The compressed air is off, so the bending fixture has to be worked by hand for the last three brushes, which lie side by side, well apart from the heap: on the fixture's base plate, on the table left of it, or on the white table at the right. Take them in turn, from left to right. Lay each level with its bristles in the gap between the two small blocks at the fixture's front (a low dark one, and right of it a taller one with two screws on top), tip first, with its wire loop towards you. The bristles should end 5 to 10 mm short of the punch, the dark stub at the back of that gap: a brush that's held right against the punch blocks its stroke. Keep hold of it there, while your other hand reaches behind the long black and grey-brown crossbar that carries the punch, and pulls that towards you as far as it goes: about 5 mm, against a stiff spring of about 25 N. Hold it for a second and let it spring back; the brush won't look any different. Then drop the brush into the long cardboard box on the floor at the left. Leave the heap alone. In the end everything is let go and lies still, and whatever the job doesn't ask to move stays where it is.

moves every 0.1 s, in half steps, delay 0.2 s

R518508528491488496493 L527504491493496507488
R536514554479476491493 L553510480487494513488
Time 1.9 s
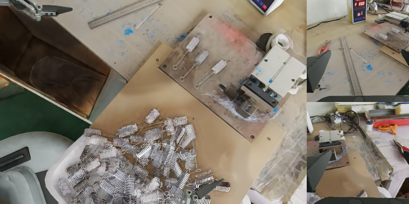C575 R544617241581524553555499417099e448628125 L460622350595528516517499402099e317632299

R556530564468470487488e609430496 L578508460484494514481e522446652
R560544569462466485492e617422503 L585522457482490521487e538414693
R562554566456464484488 L593540451480484528481e603436692
R559560567456464484492 L600548448480480532486e664476660
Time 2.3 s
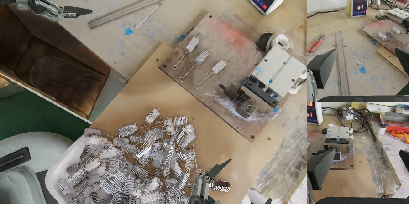C575 R552621255570529565571479433086e463620126 L473626345589541518525488404079e326629318

R557558560453464484488 L603558450480474535480e717520610
R553556555452464486492e590438553 L607556452482472536486e750550555
R549548550454464487488e586432558 L613556446485468538481e770558505
R545546548452464486492 L616552446489464536487e758456546
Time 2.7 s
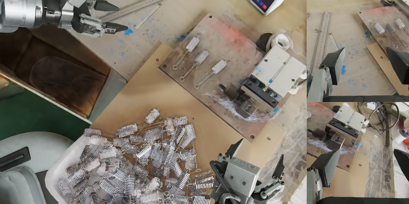C575 R562632269554545571582452468073e481609135 L491636337575561525544481412056e357624342

R540542545453464489488 L612550448495462534485e747276615
R537538543454464490492 L600550474502456537491e745196588
R538534536453464491488 L588544500508448539495e744176523
R537534535453462496492 L588532523517442537500e735214456
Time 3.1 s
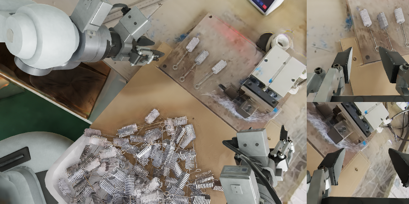C575 R568641279539565565580441510060e497596151 L511646321556577529562483423037e401610348

R538528534454462497493 L563506554521452523500e658286449
R537526528453462499500 L540480568519470507500e572370465
R533522523458468502500 L514486542509490501500
R533516519466472502500 L500500507
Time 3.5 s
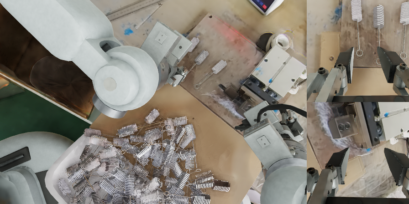C575 R572648287522584549569451553050e505585173 L522650323534582545580500441037e429576347

R526510505480488501500 Le504476498
R518502495493502500500 Le501476498
R508502491 L501498503
L500502500
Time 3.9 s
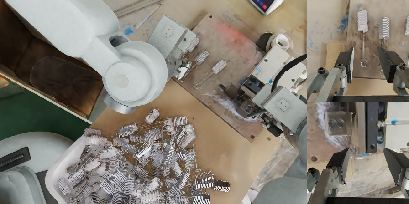C575 R576650290516591538562461568050e507578192 L522650324533582546581501441037e431570346

hold
hold
hold
hold
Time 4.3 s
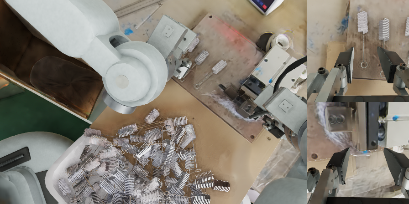C575 R576650290516591538562461568050e507578192 L522650324533582546581501441037e431570346

hold
hold
R501510503 L505514510
R501518503 L511530519
R498526506 L511536524500498500492
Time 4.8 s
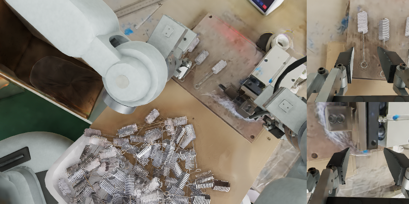C575 R577650290516591538562461568050e507579192 L522651324534582546581500441037e431569346

R499526509 L511534524500498500492e507486493
R501522510 L511528519500498500489e510480492
R502518508 L510520521503498499493
R501514506 L507518514500500500490
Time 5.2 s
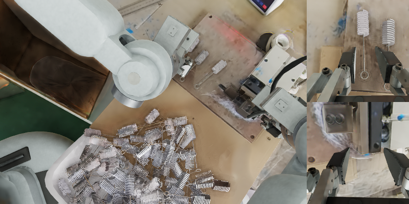C575 R577654291516591538562461568050e507580194 L525658328533582546581500441028e432570345

R500512504 L504520512500500500493
R498506503 L502512508500500500478
R499504502 L500506504502500501481e505492496
L499502502502500501490e505490496
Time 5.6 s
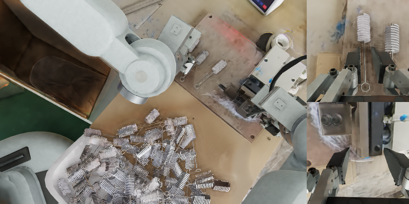C575 R577656292516591538562461568050e506581196 L526661330534582546581500442010e432570345

hold
R496502502
R496502502
L499480502
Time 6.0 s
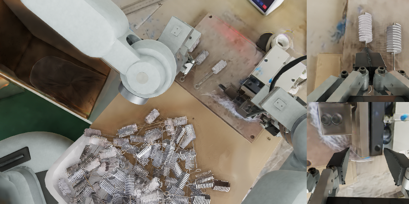C575 R577656292516591538562461568050e506581196 L526661330533582547581500441002e433569344

L500464500
L503468499
L499476497
L496478500
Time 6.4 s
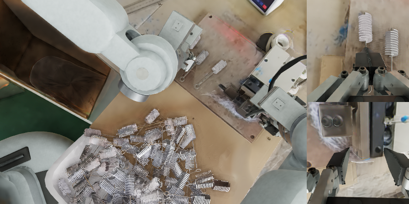C575 R577656292516591538562461568050e506581196 L527656330534582547581500442002e432567345

L499474497
L499480497
L499484497
L498484499e498480499
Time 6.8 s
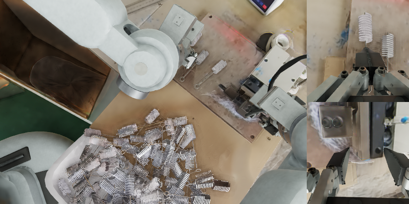C575 R577656292516591538562461568050e506581196 L526652331533582547581500442002e432564345

L498484499e498478499
L501484498
L499492494
L499496494
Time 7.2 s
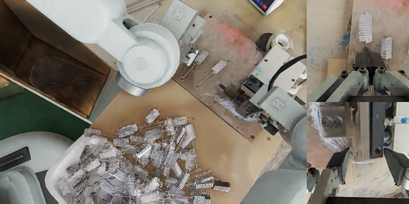C575 R577656292516591538562461568050e506581196 L526649331533582547581500442002e431562345

L498498496
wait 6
L513490475494502491499
L526480448489502484499
L534478424485504479499
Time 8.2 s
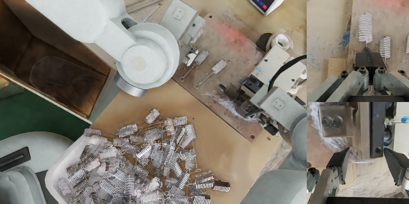C575 R577656292516591538562461568050e506581196 L527648329535582545581498441002e431561345

L540482412483506475499
L544492398480508473499
L547500390476510470499e509558497
L549512391474510469499e507578497
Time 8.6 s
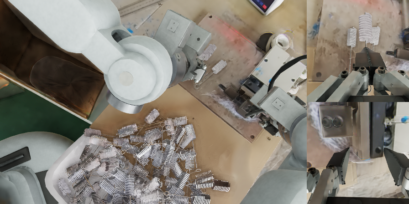C575 R577656292516591538562461568050e506581196 L536643311551579534577476441002e432565344

L549526398472508473499
L546538418475508477499
L546544439476506478499
L525530476487502487499e493558496
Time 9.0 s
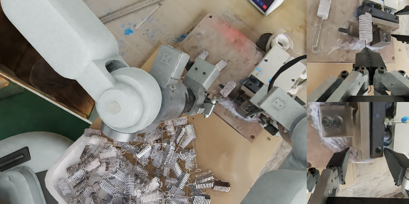C575 R577656292516591538562461568050e506581196 L546647290569571515564449442002e434577343

L507512497e494530498
L502500504
L501502506
L501502506
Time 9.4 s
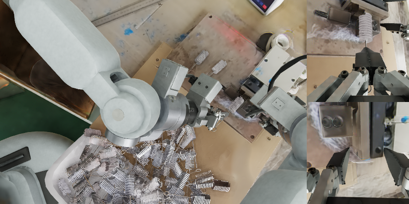C575 R577656292516591538562461568050e506581196 L550650286573567510560443445002e433585342

L501502506
L500502504
hold
hold
hold
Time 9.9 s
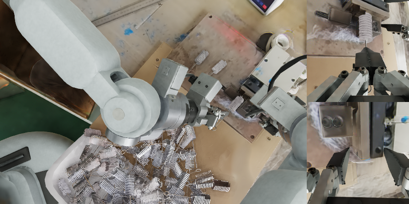C575 R577656292516591538562461568050e506581196 L549651287573567510561443445002e433586342

hold
R499502497 L506514502
R498504496 L511526502
R496506495 L511528502
R497504498 L509522501
R497502498 L506518502
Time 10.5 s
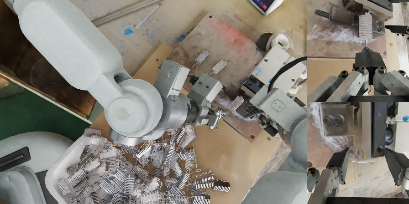C575 R577657292516591538562460568050e506581195 L551654287573567510561443445002e434588341

R497502498 L503518499e499522494
R497502498 L503514499e498522496
R497502498 L501514498
R497502498 L503512499
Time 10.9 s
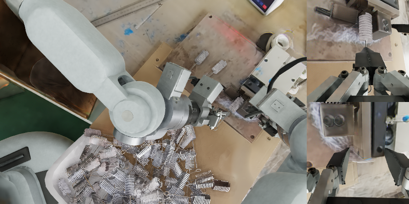C575 R577657292517591538562460568050e506581194 L552658287573567510561443445002e434590341

R498502499 L501512498
R498502499 L501508498
R497502498
R498502499
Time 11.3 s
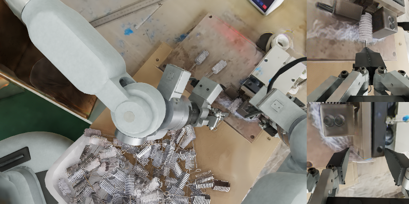C575 R577657292517591538562460568050e506581194 L552660288573568511561443445002e434592340

R498502499
R497502498
R498502499
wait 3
R493506496
R493506496
R495506497
R495506497
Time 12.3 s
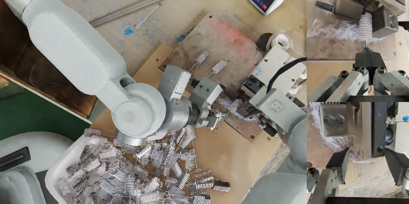C575 R577657292517591538562460567051e506581194 L552660287573567510561443445002e434592340

R483520482
R480524480
R478526479
R481526481
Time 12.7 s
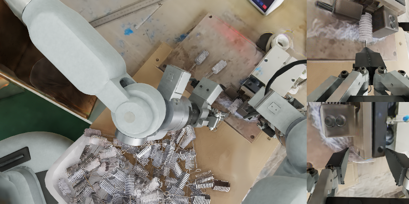C575 R576657291518590540562458567053e507582192 L552660287573567510561443445002e434592340

R485526483
R483526482497498505500
R483528482497498505507
R481528481494498506500
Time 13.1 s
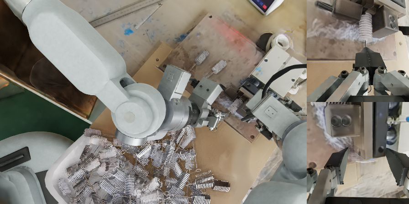C575 R576657291518590541561457566053e507582189 L552660287573567510561443445002e434592340

R481530481494500506500
R480530480494500506500
R480532480494498506500
R481532478494498506500e500504504
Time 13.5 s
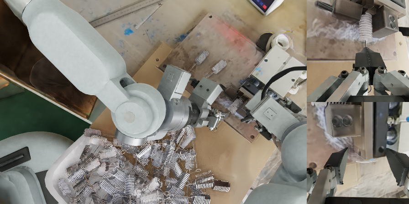C575 R576657290519589541561457566055e507583188 L552660287573567510561443445002e434592340

R481532478494498506500e498504506
R481532478492498505500e497506508
R481532478491498506500e499506509
R481532478491498506500e498506511
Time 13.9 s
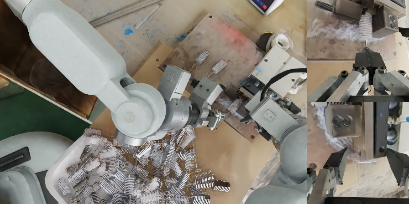C575 R576657290519589542561456566055e507583188 L552660287573567510561443445002e434592340

R479532477491498506500e498506511
R479532477491498506500
R479532477491498506500
R479532477491498506500
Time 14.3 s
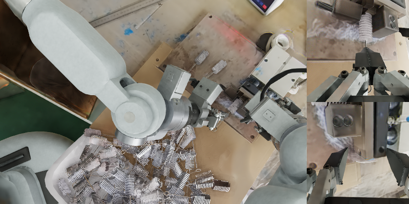C575 R576657290519589542561456566055e507582188 L552660287573567510561443445002e434592340

R479534477491498506500
R479534477491498506500
R479532477491498506500
R479532477491498506500
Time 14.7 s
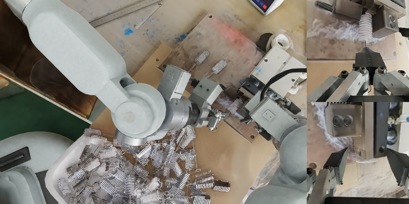C575 R576657290519589542561456566055e507582188 L552660287573567510561443445002e434592340

R479534477491498506500
R479534477491498506500
R479532477491498506500
R487524487491498506500
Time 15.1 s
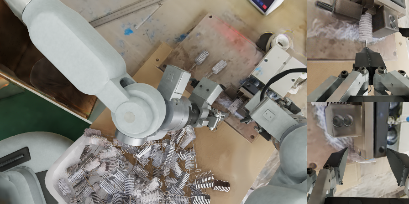C575 R576657290519589542561456566055e507582188 L552660287573567510561443445002e434592340

R495516497491498506500
R504504505494500506500
R508490510495500504500
R506492506
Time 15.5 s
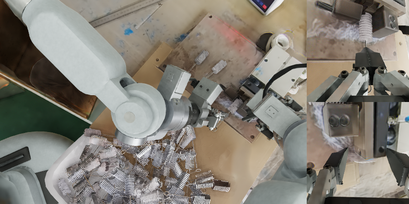C575 R577657291517590540561459567054e507582191 L552660287573567510561443445002e434592340

R504496505
R503498502 L497488498
R500496504 L493476493
R500496504 L474444495505500503499
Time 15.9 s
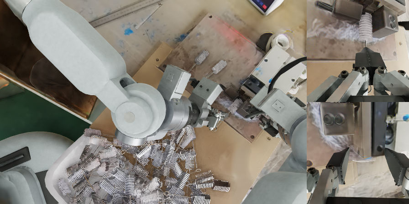C575 R577657291516591538562461568051e506581195 L552660287573567511561443445002e433591341

R500496504 L461422501509502508499e492466516
R500498504 L436416511511504512499e477460528
R500498504 L413424518510504514499
L394442525512506515499
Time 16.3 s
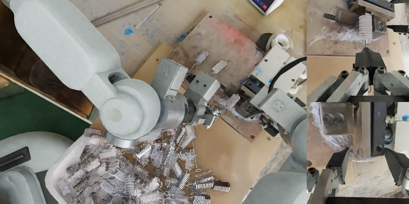C575 R577656292516591538562461568051e506581195 L543647289569571515564450442001e431585344

L385458528514506516499
L378480531513506518499
L380490532511508519499
L377502536513506520499e441450533
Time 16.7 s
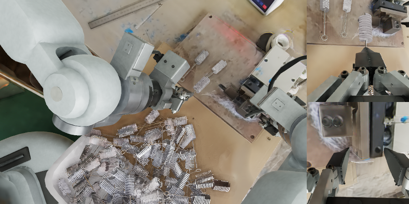C575 R577656292516591538562460568051e506580195 L521638297560578520568464436002e421575352

L379506537515506521499e444446528
L377514540514508523499
L380518539514506523499
L378524538513506525499
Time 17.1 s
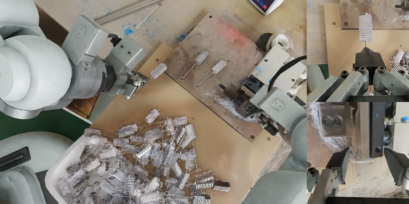C575 R577656292516591538562460568051e506580195 L496640306547584526570482431002e409568359

L380528535513508525499e443468515
L379532537512506526499e448462511
L380532535513508527499
L382536536512508529499
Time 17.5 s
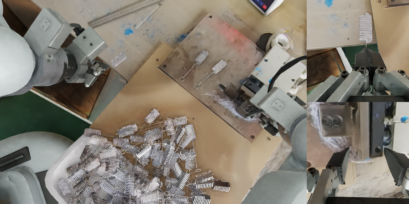C575 R577656292516591538562460568051e506580195 L471646315532589532569501428002e398563362

L381540533511506531499
L382542532512506534499e484456495
L382544529512508534499e497460493
L397542520509506530499
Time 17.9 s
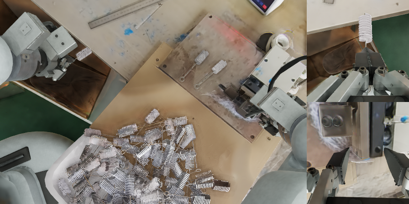C575 R577656292516591538562460568051e506580195 L447655322513591540563523426002e391557363

L409540513506506528499
L451522506504504517515
L483506501501502506515e512488496
L498500499500500500512e508488495
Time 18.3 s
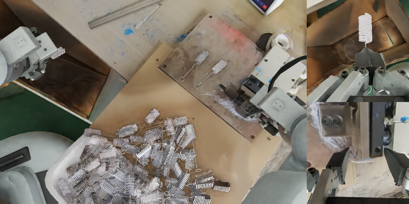C575 R577656292516591538562460568051e506580195 L430662326498590544555537426004e392554362

hold
hold
hold
hold
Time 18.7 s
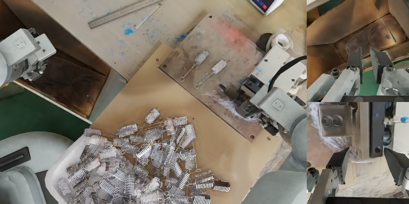C575 R577656292516591538562460568051e506580195 L429662326498590544555538426015e393552362

hold
hold
hold
hold
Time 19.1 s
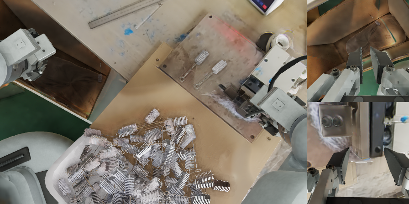C575 R577656292516591538562460568051e506580195 L429662326498590544555538426015e393552362

L532488499499498490500
L564476496497498482500
L596468495497496475506e523466486
L611468493499494471506e536462480
L624468496499492471508
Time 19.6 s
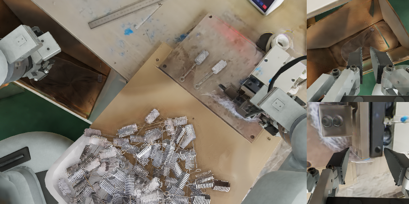C575 R577656292516591538562460568051e506580195 L440659324508591542560529426017e395550361

L630472490498492473505
L634478491499492476506
L633482488498492477500
L632486490499490480506
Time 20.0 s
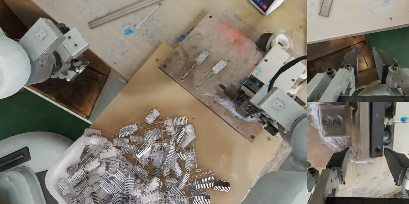C575 R577656292516591538562460568051e506580195 L466653321523588542568516428025e406546356

L633488488497488482500
L635492489498488485506
L634494491500488486500
L633498493500486488500e573546461
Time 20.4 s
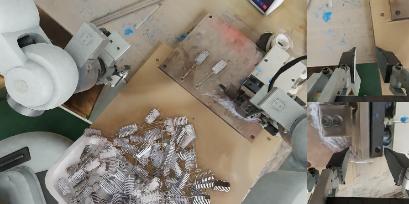C575 R577656292516591538562460568051e506580195 L493650317532585542574506433032e420549349

L633500493501486491500e572556458
L618504497500488493500
L606502501500488496500
L559502507501492498500
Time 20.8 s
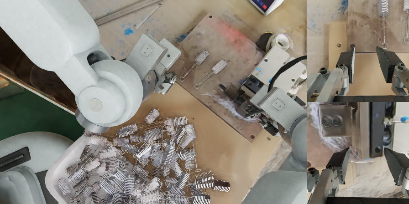C575 R577656292516591538562460568051e506580195 L519650314535583545578501438034e434555341

L521500509e507518497
L500502507e498514506
hold
hold
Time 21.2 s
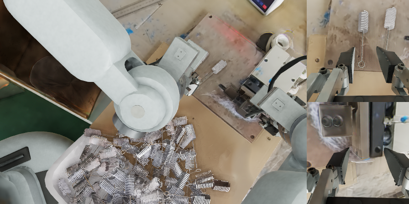C575 R577656292516591538562460568051e506580195 L527651314534582546580500440034e439559337

hold
L506514513500502500500
L512528522500506500500
L512536526500508500495
L512534522500508500495
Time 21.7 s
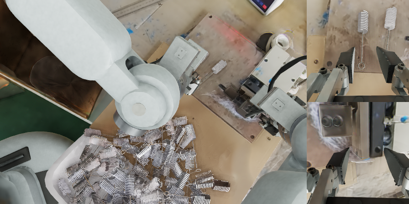C575 R577656292516591538562460568051e506580195 L528653316535582545579500439034e439561338

L511528519500504500490e495532508
L511524516500502500493e497532508
L507522512500500500490
L509516508500500500493
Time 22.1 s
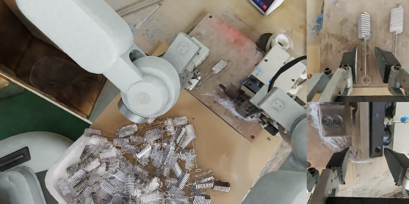C575 R577656292516591538562460568051e506580195 L530659320537582544576500436025e438565339

L506510506500500500478
L503504502500500500481
L502502501500500500490
hold
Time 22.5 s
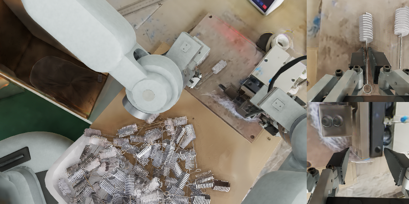C575 R577656292516591538562460568051e506580195 L531661321537582544577500436001e438567340

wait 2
L501482498
L501462498
L501436498
L500426500
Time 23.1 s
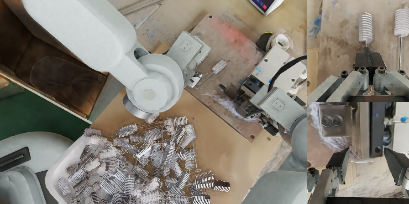C575 R577656292516591538562460568051e506580195 L531658321536582544577500436002e437565340

L501454498e490490508
L501484498e494506506
L494504498
hold
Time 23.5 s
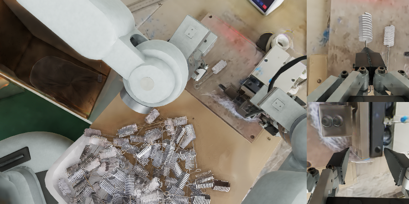C575 R577656292516591538562460568051e506580195 L532649321537582544577500436002e436562341

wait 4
L514488474490502489499
L527476446481502478499
L536476418473504471499
L539484402470504469499
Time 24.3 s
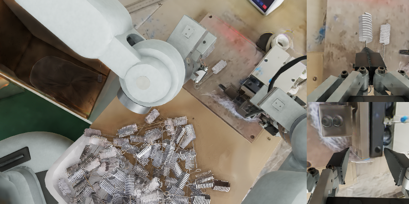C575 R577656292516591538562460568051e506580195 L534646317543582538576490436002e435565342

L545504393468504465499e497572505
L550518389469504463499e500594500
L543546411471504472499
L544552431474504474499
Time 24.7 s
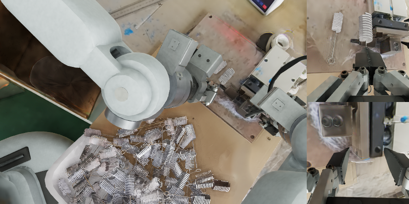C575 R577656292516591538562460568051e506580195 L545645296565574520567456440002e433574343

L526534471487498487499
L504516493
L504496500e498508499
L502498504e496508502
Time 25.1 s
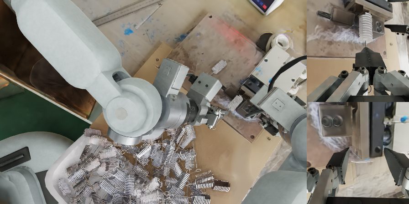C575 R577656292516591538562460568051e506580195 L550652287573568511561443445002e434585342

hold
L501504503
hold
hold
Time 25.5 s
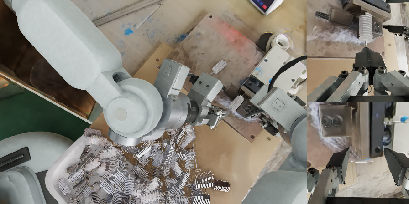C575 R577656292516591538562460568051e506580195 L550652287573568511561443445002e434586342

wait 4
R498504496 L504512498
R496508495 L508522495501502498499
R497508493 L505520496
R500506493 L502518501
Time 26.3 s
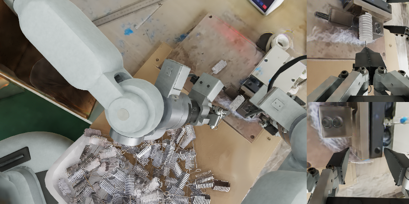C575 R576656292516591539561460568051e506581195 L551653287574567511560443445002e434587341

R502502494 L504516500
R502502494 L502520501e498522496
R502502494 L500516500e495522497
R500502496 L499516502
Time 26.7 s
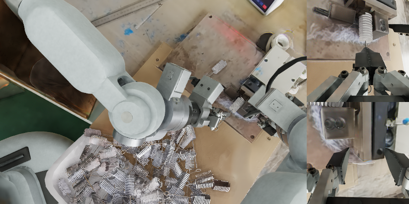C575 R576657292516591539561460568051e506581194 L552657287574567511560443444002e434590341

R500504496 L501514503
R500502496 L502512501
R500502496 L501508498
R500502496 L498504499
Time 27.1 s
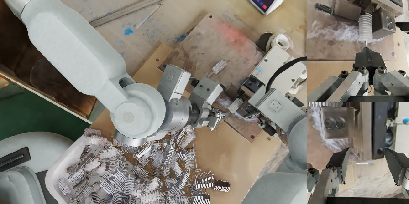C575 R576657292516591539562460568051e506581194 L552659287573567511560443445002e434592340

R500502496
R500502496
R500502496
R500502496
R500502496
R500502496
R500502496
R500502496
R500502496
R498506492
R498506492
R497506493
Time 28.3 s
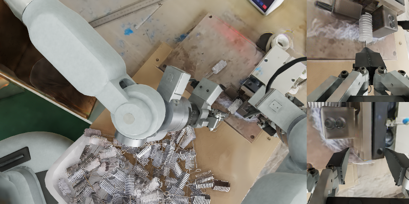C575 R576657292517591539561460568051e506581194 L552660287573567511560443444002e434592340

R497506493
R485520479
R482524476
R482526476
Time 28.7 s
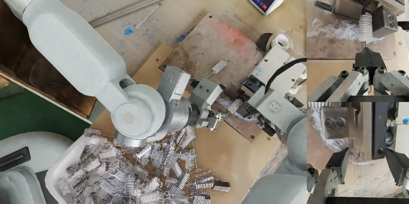C575 R576657292518590540561458567052e507581192 L552660287573567511560443444002e434592340

R485526479495500504500
R487526480494500506500
R485526479494500506500
R485528479494500506500
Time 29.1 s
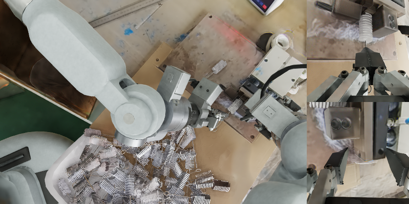C575 R575657291518589541561457567054e507582189 L552660287573567511560443444002e434592340

R484530478494500506500
R485530476494500506500
R483532475494500506500
R483532475494500506500
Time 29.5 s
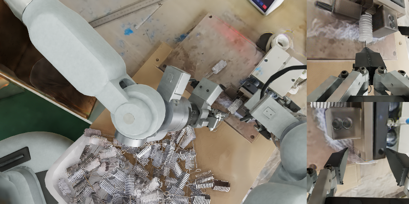C575 R575657291518589541561457566054e507582189 L552660287573567511560443444002e434592340

R483532475492498505500e500504504
R483532475491498506500e500504507
R483532475491500506500e499504509
R483532475491500506500e499506509
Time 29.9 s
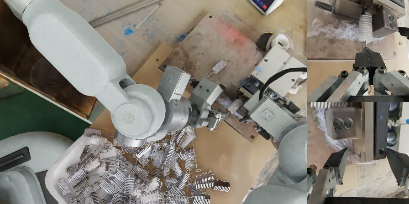C575 R575657291519589542561456566055e507582188 L552660287573567511560443444002e434592340

R483530475491500506500e499506509
R483532475491498506500e499506509
R483532475491498506500e499506509
R483532475491498506500
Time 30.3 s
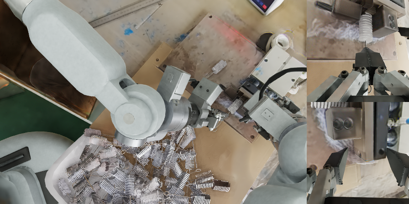C575 R575657291519589542561456566055e507582188 L552660287573567511560443444002e434592340

R481534474491500506500
R481534474491500506500
R481534474491498506500
R481534474491498506500
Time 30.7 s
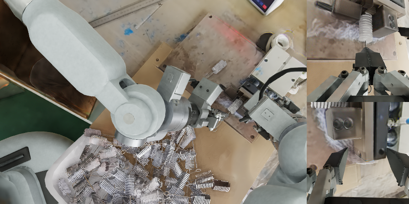C575 R575657291519589542561456566055e507582188 L552660287573567511560443444002e434592340

R481534474491498506500
R481534474491498506500
R481532474491498506500
R483532475491500506500
R483532475491500506500
R483532475491498506500
R491524485491498506500
R499514494491498506500
R508502503494500506500
R512490508494500506500
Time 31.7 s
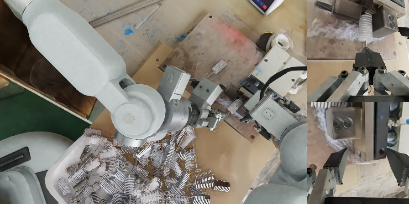C575 R576657291518589541561457567055e507581190 L552660287573567511560443444002e434592340

R509492504
R508496503
R501498503 L498488496
R497496508 L493476493
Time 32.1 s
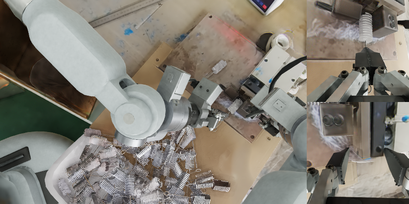C575 R577657291516591538562461568051e506580196 L552660287573567511560443444002e434592340

R497496508 L477448502505502503499
R497496505 L461428513509502508499e487466520
R498496503 L434422524514502511499e474460533
L412432527516504512499
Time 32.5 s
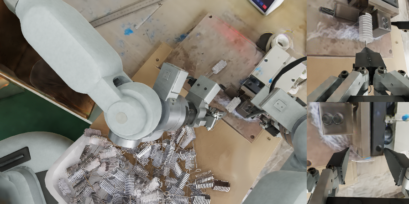C575 R577656292516591538562461568051e506580196 L547651289571569514563447442002e432587343

L395448530515506514499
L387466532515506517499
L382484532517508518499
L381490530514508519499
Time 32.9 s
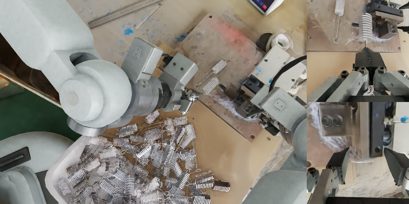C575 R577656292516591538562461568051e506580196 L526641298563575521567462436002e423578351

L379500534513506520499
L381504533515506521499e445450527
L378514531514508523499e445446522
L380514535514508523499
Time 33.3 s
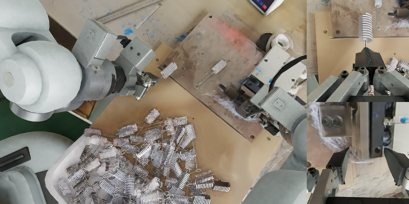C575 R577656292516591538562461568051e506580196 L501641306552581527569479431002e411571358

L379520534512506526499
L382522532510508525499
L382528532509508527499e444472514
L380532532509506530499e450460508
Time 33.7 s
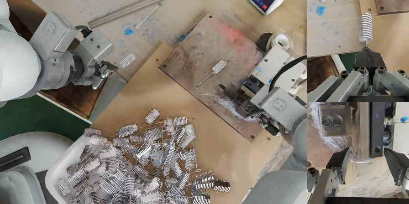C575 R577656292516591538562461568051e506580196 L477645314538587532568498426002e399565362

L384532533509508530499
L382536532507508533499
L385542528506506535499e466472502
L387542528504506534499e474474500
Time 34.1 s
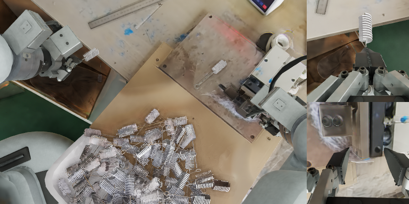C575 R577656292516591538562461568051e506580196 L452652321519591536562517423002e389560364

L401542522504506531499
L414542516502506530499
L452524508501504517515
L485508502500500504515e501490498
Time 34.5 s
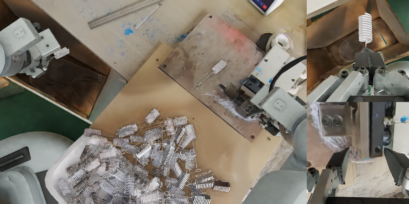C575 R577656292516591538562461568051e506580196 L431661325500592539552533421002e385557364

L499500502500500500512e501490498
hold
hold
hold
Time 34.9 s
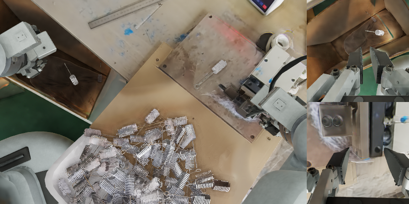C575 R577656292516591538562461568051e506580196 L429662326498592539552534422015e385557364

hold
hold
hold
hold
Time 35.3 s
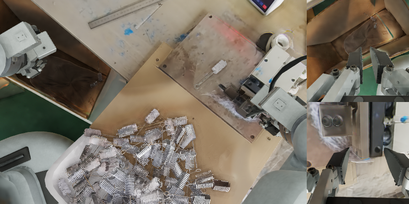C575 R577656292516591538562461568051e506580196 L429662326498592539552534421015e385556364

hold
L530488498501500491500
L561474494503498485500
L594466491504498479506e554460482
L610466492503498476506e562454478
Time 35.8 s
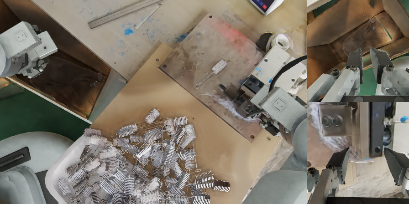C575 R577656292516591538562461568051e506580196 L434660325502592539553532422015e388554363

L619468493503498476507
L625472490502498475500
L631476489501498477505
L631480489501496479500e569486470
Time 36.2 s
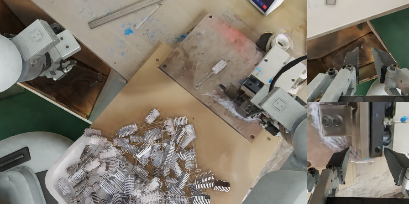C575 R577656292516591538562461568051e506580196 L458653322518589541559524423023e401548359

L632484487499496480505e571490467
L632488487499496480500
L632492487499494483505
L633494485498496485500
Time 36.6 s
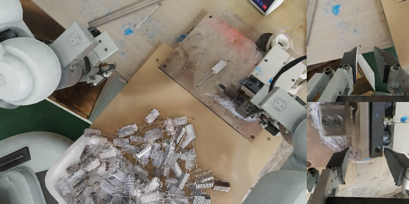C575 R577656292516591538562461568051e506580196 L484650318529586541562515423028e414547352

L633496488495496485505
L632498487497496486500e557542470
L632500487497494486500e559550467
L627506487495494490500
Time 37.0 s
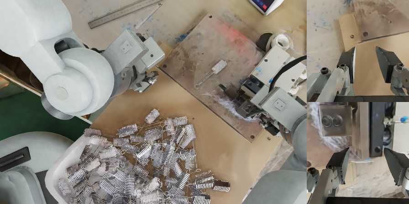C575 R577656292516591538562461568051e506580196 L511649314538584540564507424034e428551345

L615506491497496491500
L601508494497496491500
L558506499498496496500e521538485
L522500507e504528500
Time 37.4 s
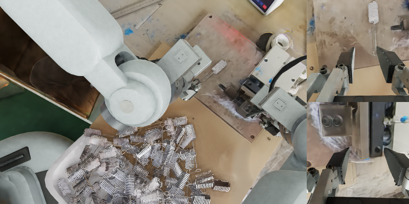C575 R577656292516591538562461568051e506580196 L534650309542582538566501425034e438558338

L504500505
L501500506
L501500506
hold
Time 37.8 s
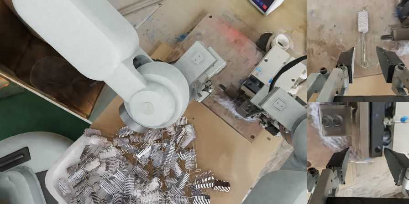C575 R577656292516591538562461568051e506580196 L536650310542582538566501425034e440562337

hold
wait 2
L509514508
L517530514
L516536515500498500495
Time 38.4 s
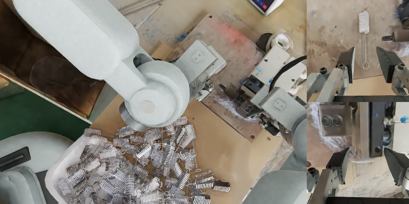C575 R577656292516591538562461568051e506580196 L537651311542582538567500425034e440563336

L516532515500498500495e507534497
L516526512500498500490e503534499
L511526509498498499493
L512520508500500500490
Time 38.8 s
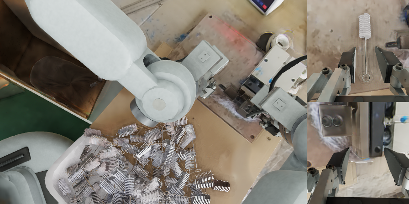C575 R577656292516591538562461568051e506580196 L540658314542582539567500426028e441567336

L510518506500500500493
L507508504500500500477
L502504501500500500480
L501500498500500500490
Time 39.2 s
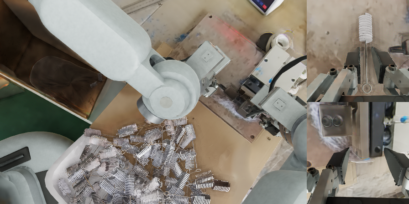C575 R577656292516591538562461568051e506580196 L542661316542582539568500426010e442570335

hold
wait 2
L499480497
L500460500
L503438499
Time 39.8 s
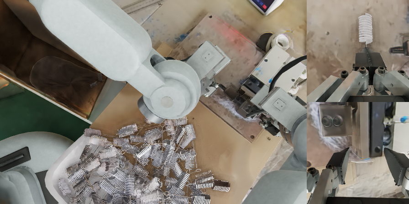C575 R577656292516591538562461568051e506580196 L542660315541582539568501427002e441569336

L501428498e488482511
L500454496e492494509
L500486496
hold
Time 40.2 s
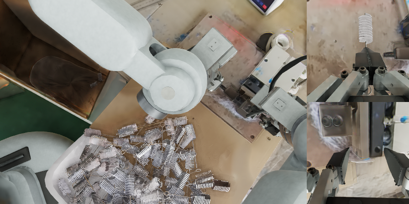C575 R577656292516591538562461568051e506580196 L543648315542582539568500427002e440566337

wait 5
L504488479490498489499
L508474458482496479499
L509472430475496472499
L509480411470496469499
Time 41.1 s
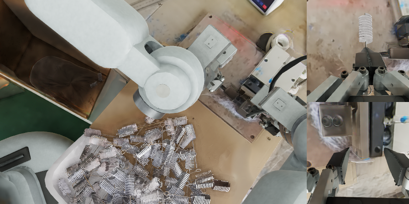C575 R577656292516591538562461568051e506580196 L543646312547581535569491428002e439568339

L514504404467496467499
L521520404465496466499
L523540427466496471499e485592505
L529548447470496473499e482600503
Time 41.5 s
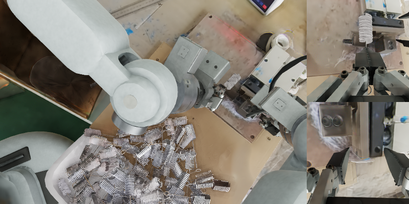C575 R577656292516591538562461568051e506580196 L547646294565573519566458438002e435575342

L517532478483496486499
L503510495
L506490502
L503496502
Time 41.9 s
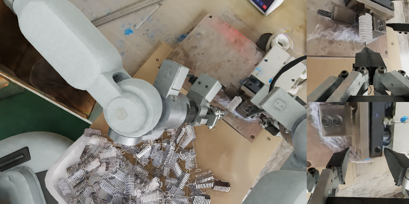C575 R577656292516591538562461568051e506580196 L550652287573568511561443445002e433588342

L503496502
L503496502
L503496502
L503496502
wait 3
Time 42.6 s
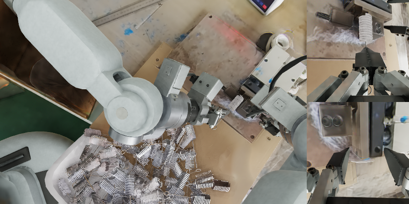C575 R577656292516591538562461568051e506580196 L550652287573568511561443445002e433588342

hold
R499504497 L506512499
R496508495 L509524497
R496508495 L505524496
R497506498 L503522499503500499499
R498504499 L503518499
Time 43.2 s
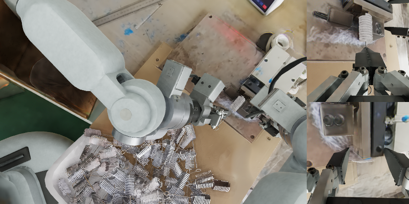C575 R577657291516591538562461568051e506580195 L552654287573567511561443445002e434589341

R498504499 L499524497e498524496
R498504499 L501518498e495522497
R498504499 L498518499
R498504499 L498516499
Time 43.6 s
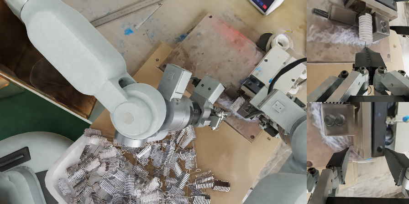C575 R577657291516591538562461568051e506580195 L553658287574566512561443445002e434592340

R498504499 L501516498
L499512497
L497506498
L497504498
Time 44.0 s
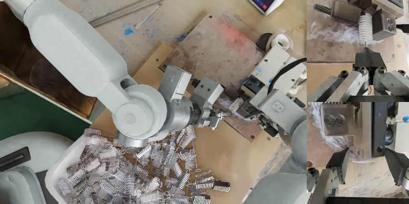C575 R577657292516591538562461568051e506580195 L553660288574567512561443445002e434593340

L498504496
L498504496
L497504498
L497504498
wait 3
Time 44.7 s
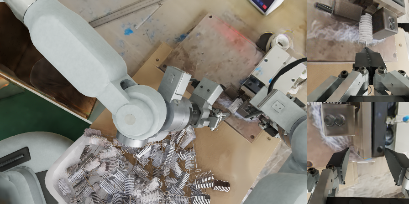C575 R577657292516591538562461568051e506580194 L553660288574567512561443445002e434593340

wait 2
R495506497
R495506497
R495506497
R495506497
R483520482
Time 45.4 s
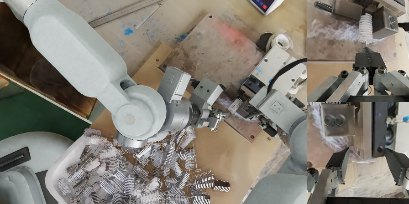C575 R577657291516591539562460568051e507581193 L553660287574567512561443445002e434593340

R480524480
R478524479
R483524482
R485524483495500504500
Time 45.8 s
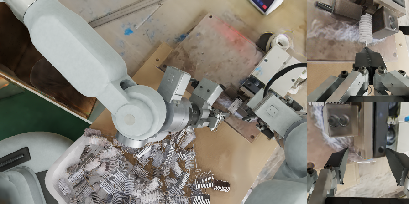C575 R576657291518590540561458567054e507581190 L553660287574567512561443445002e434593340

R485524483495500504500
R483526482495500504500
R483526482494498506500
R481526481494498506500
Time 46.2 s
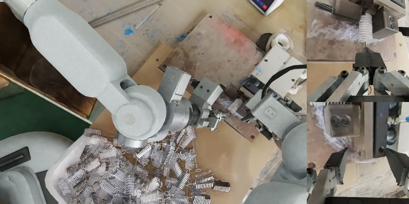C575 R576657291519589541561457566054e507581189 L553660287574567512561443445002e434593340

R481528481494500506500
R481528481494500506500
R481528481494498506500
R482530479494498506500
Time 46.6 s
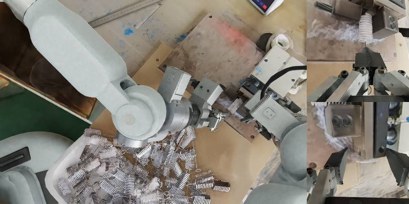C575 R576657290519589541561457566054e507582188 L553660287574567512561443445002e434593340

R482530479494498506500
R480530480494498506500e498504506
R481530478493500507500e498504506
R481530478493500507500e499506509
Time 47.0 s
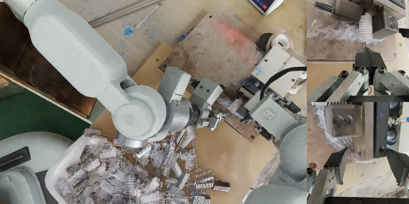C575 R576657290519589541561456566055e507582188 L553660287574567512561443445002e434593340

R481530478493498507500e498506511
R481530478493498507500e498506511
R481530478493498507500
R481530478493500507500
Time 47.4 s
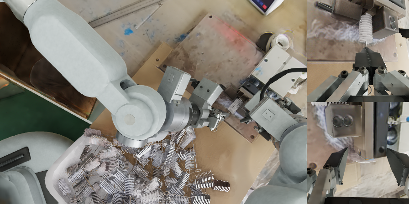C575 R576657290519589542561456566055e507582188 L553660287574567512561443445002e434593340

R481532478493500507500
R481532478491498506500
R479532477491498506500
R479532477491498506500
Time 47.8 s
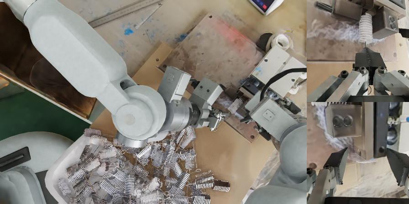C575 R576657290519589542561456566055e507582188 L553660287574567512561443445002e434593340

R479532477491498506500
R481532478491498506500
R481530478493498507500
R481530478493498507500
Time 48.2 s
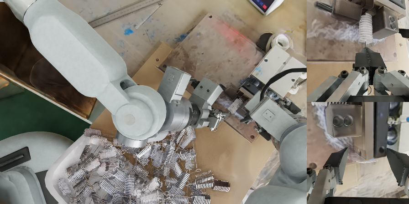C575 R576657290519589542561456566055e507581188 L553660287574567512561443445002e434593340

R490522489491500506500
R498512499491500506500
R507498507494500506500
R512486510495498504500
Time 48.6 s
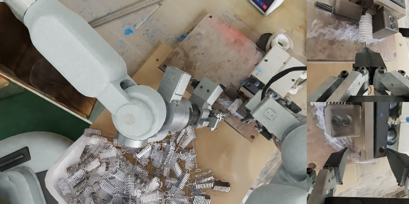C575 R576657291518590540561457566055e507581191 L553660287574567512561443445002e434593340

R511488509
R507488507
R504474498 L498488496
R502462494 L493476493
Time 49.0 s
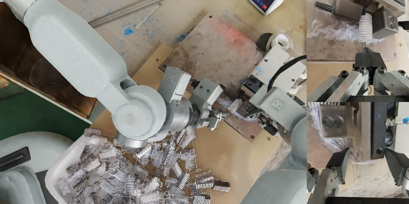C575 R577657292516591538562461568051e506579195 L553660287574567512561443445002e434593340

R500446488 L476446497502502504499
R497438486 L459426505505502510499
R497442482503500499514 L434420517509502513499e475462532
R499454476 L413426520507504514499e461466539
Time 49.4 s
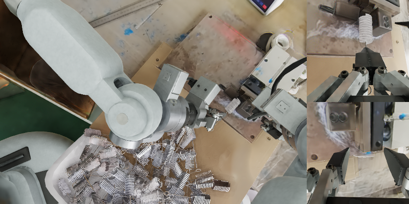C575 R576650288516592537562462568051e507577191 L547652288570570513563447443002e432588343

R501458465503500499513 L395450527508504517499
R500452460503500499506 L390462531509504515499
R500446455504500498518 L383482534508506517499
R500444452504500498516 L382492536507506519499
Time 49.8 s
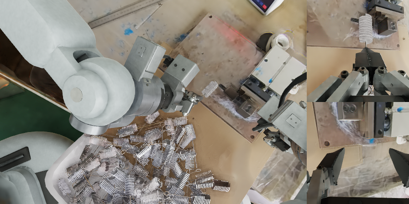C575 R575643280515592537562462568067e508574182 L526641296561577517568459439002e423581351

R498448456501500498526 L381500538509506520499
R498452463501500498518 L384506537509506520499e429460533
R500466486503500499511 L383514539506506520499e426462531
R503480499e499478490 L384516540506506520499
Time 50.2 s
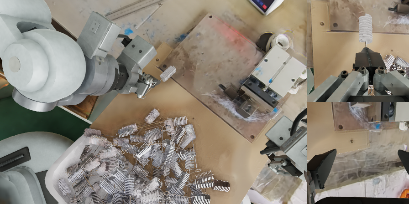C575 R574635270515592537562462569095e508571173 L502642304550584520571473435002e408575359

R501488506e499478497 L383520539506506520499
R506490502 L384522537505508522499
R506490502 L382528536504508524499
R505488503 L385530535504506524499e418486509
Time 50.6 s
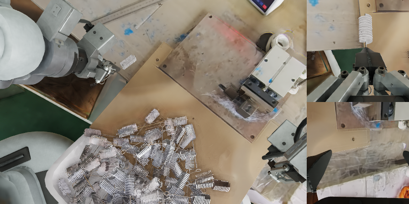C575 R574635270515592537562462568098e507568171 L477646314537591521571487431002e391571364

R503492502 L382534532504506524499e421488504
R502494501 L385534531503508525499
L384536525502508527499
Re499484497 L388538523501506524499
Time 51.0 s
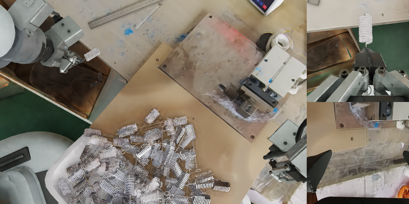C575 R575633270516591538562461568098e507568171 L453654321521595522568502427002e374570365

Re499484497 L398538515499506523499
R502500497 L408536510498506522499
L450520504500504512515
L486506500501500503515
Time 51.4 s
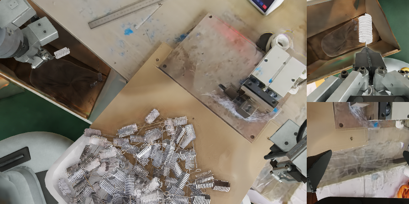C575 R575633270516591538562461568098e507566171 L431661325505598522563513424002e361571364

L501500498500500500512
hold
hold
hold
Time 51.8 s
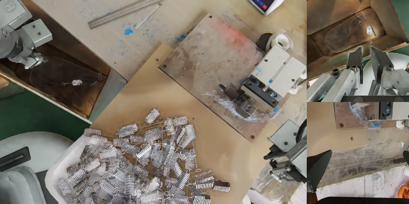C575 R575633270516591538562461568098e507566171 L430662325504598522563514424015e358572364

hold
hold
hold
hold
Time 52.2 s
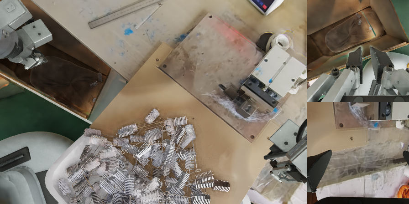C575 R575633270516591538562461568098e507566171 L430662325504598522563514424016e358572364

hold
hold
L510488499497502498528
L518476497494504494528
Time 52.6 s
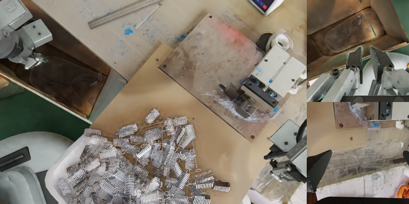C575 R575633270516591538562461568098e507566171 L430662325504598522563514424016e358571364

L532464499493506488540
L534460496491508487532
L535460497491508487540
L533462497493506488536
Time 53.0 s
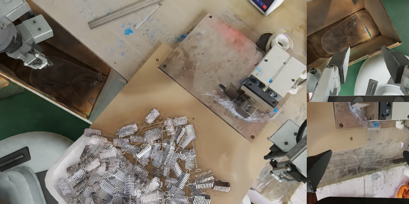C575 R575633270516591538562461568098e507566171 L434656324510598516560507420062e355571363

L522478500497502493524
L509492501499502497510
hold
hold
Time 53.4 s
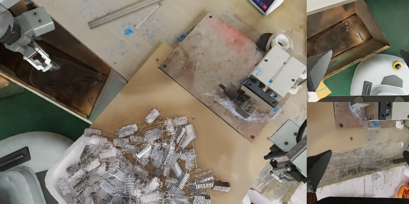C575 R575633270516591538562461568098e507566171 L438652324515598513558502419098e352570363

hold
hold
hold
hold
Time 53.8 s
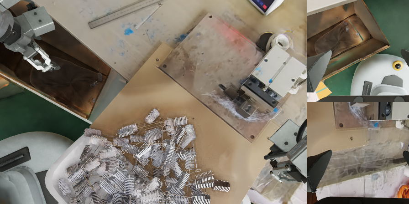C575 R575633270516591538562461568098e507566171 L438651324515598513558502418098e352570363

hold
hold
hold
hold
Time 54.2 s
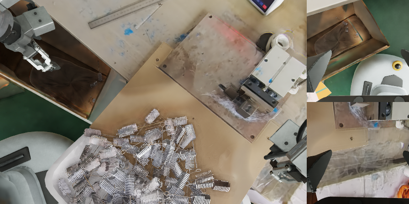C575 R575633270516591538562461568098e507566171 L438651324515598513558502418098e352570363

hold
hold
hold
hold
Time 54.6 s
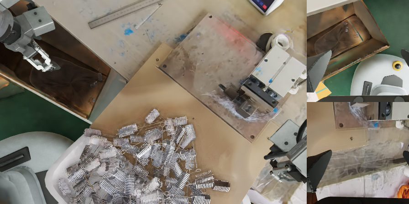C575 R575633270516591538562461568098e507566171 L439651324515598513558502418098e352570363

hold
hold
hold
hold
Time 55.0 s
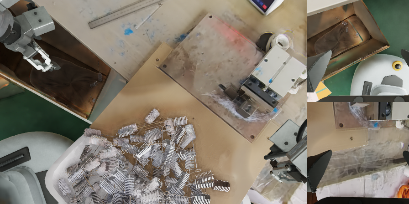C575 R575633270516591538562461568098e507566171 L439651324515598513558502418098e352570363

done
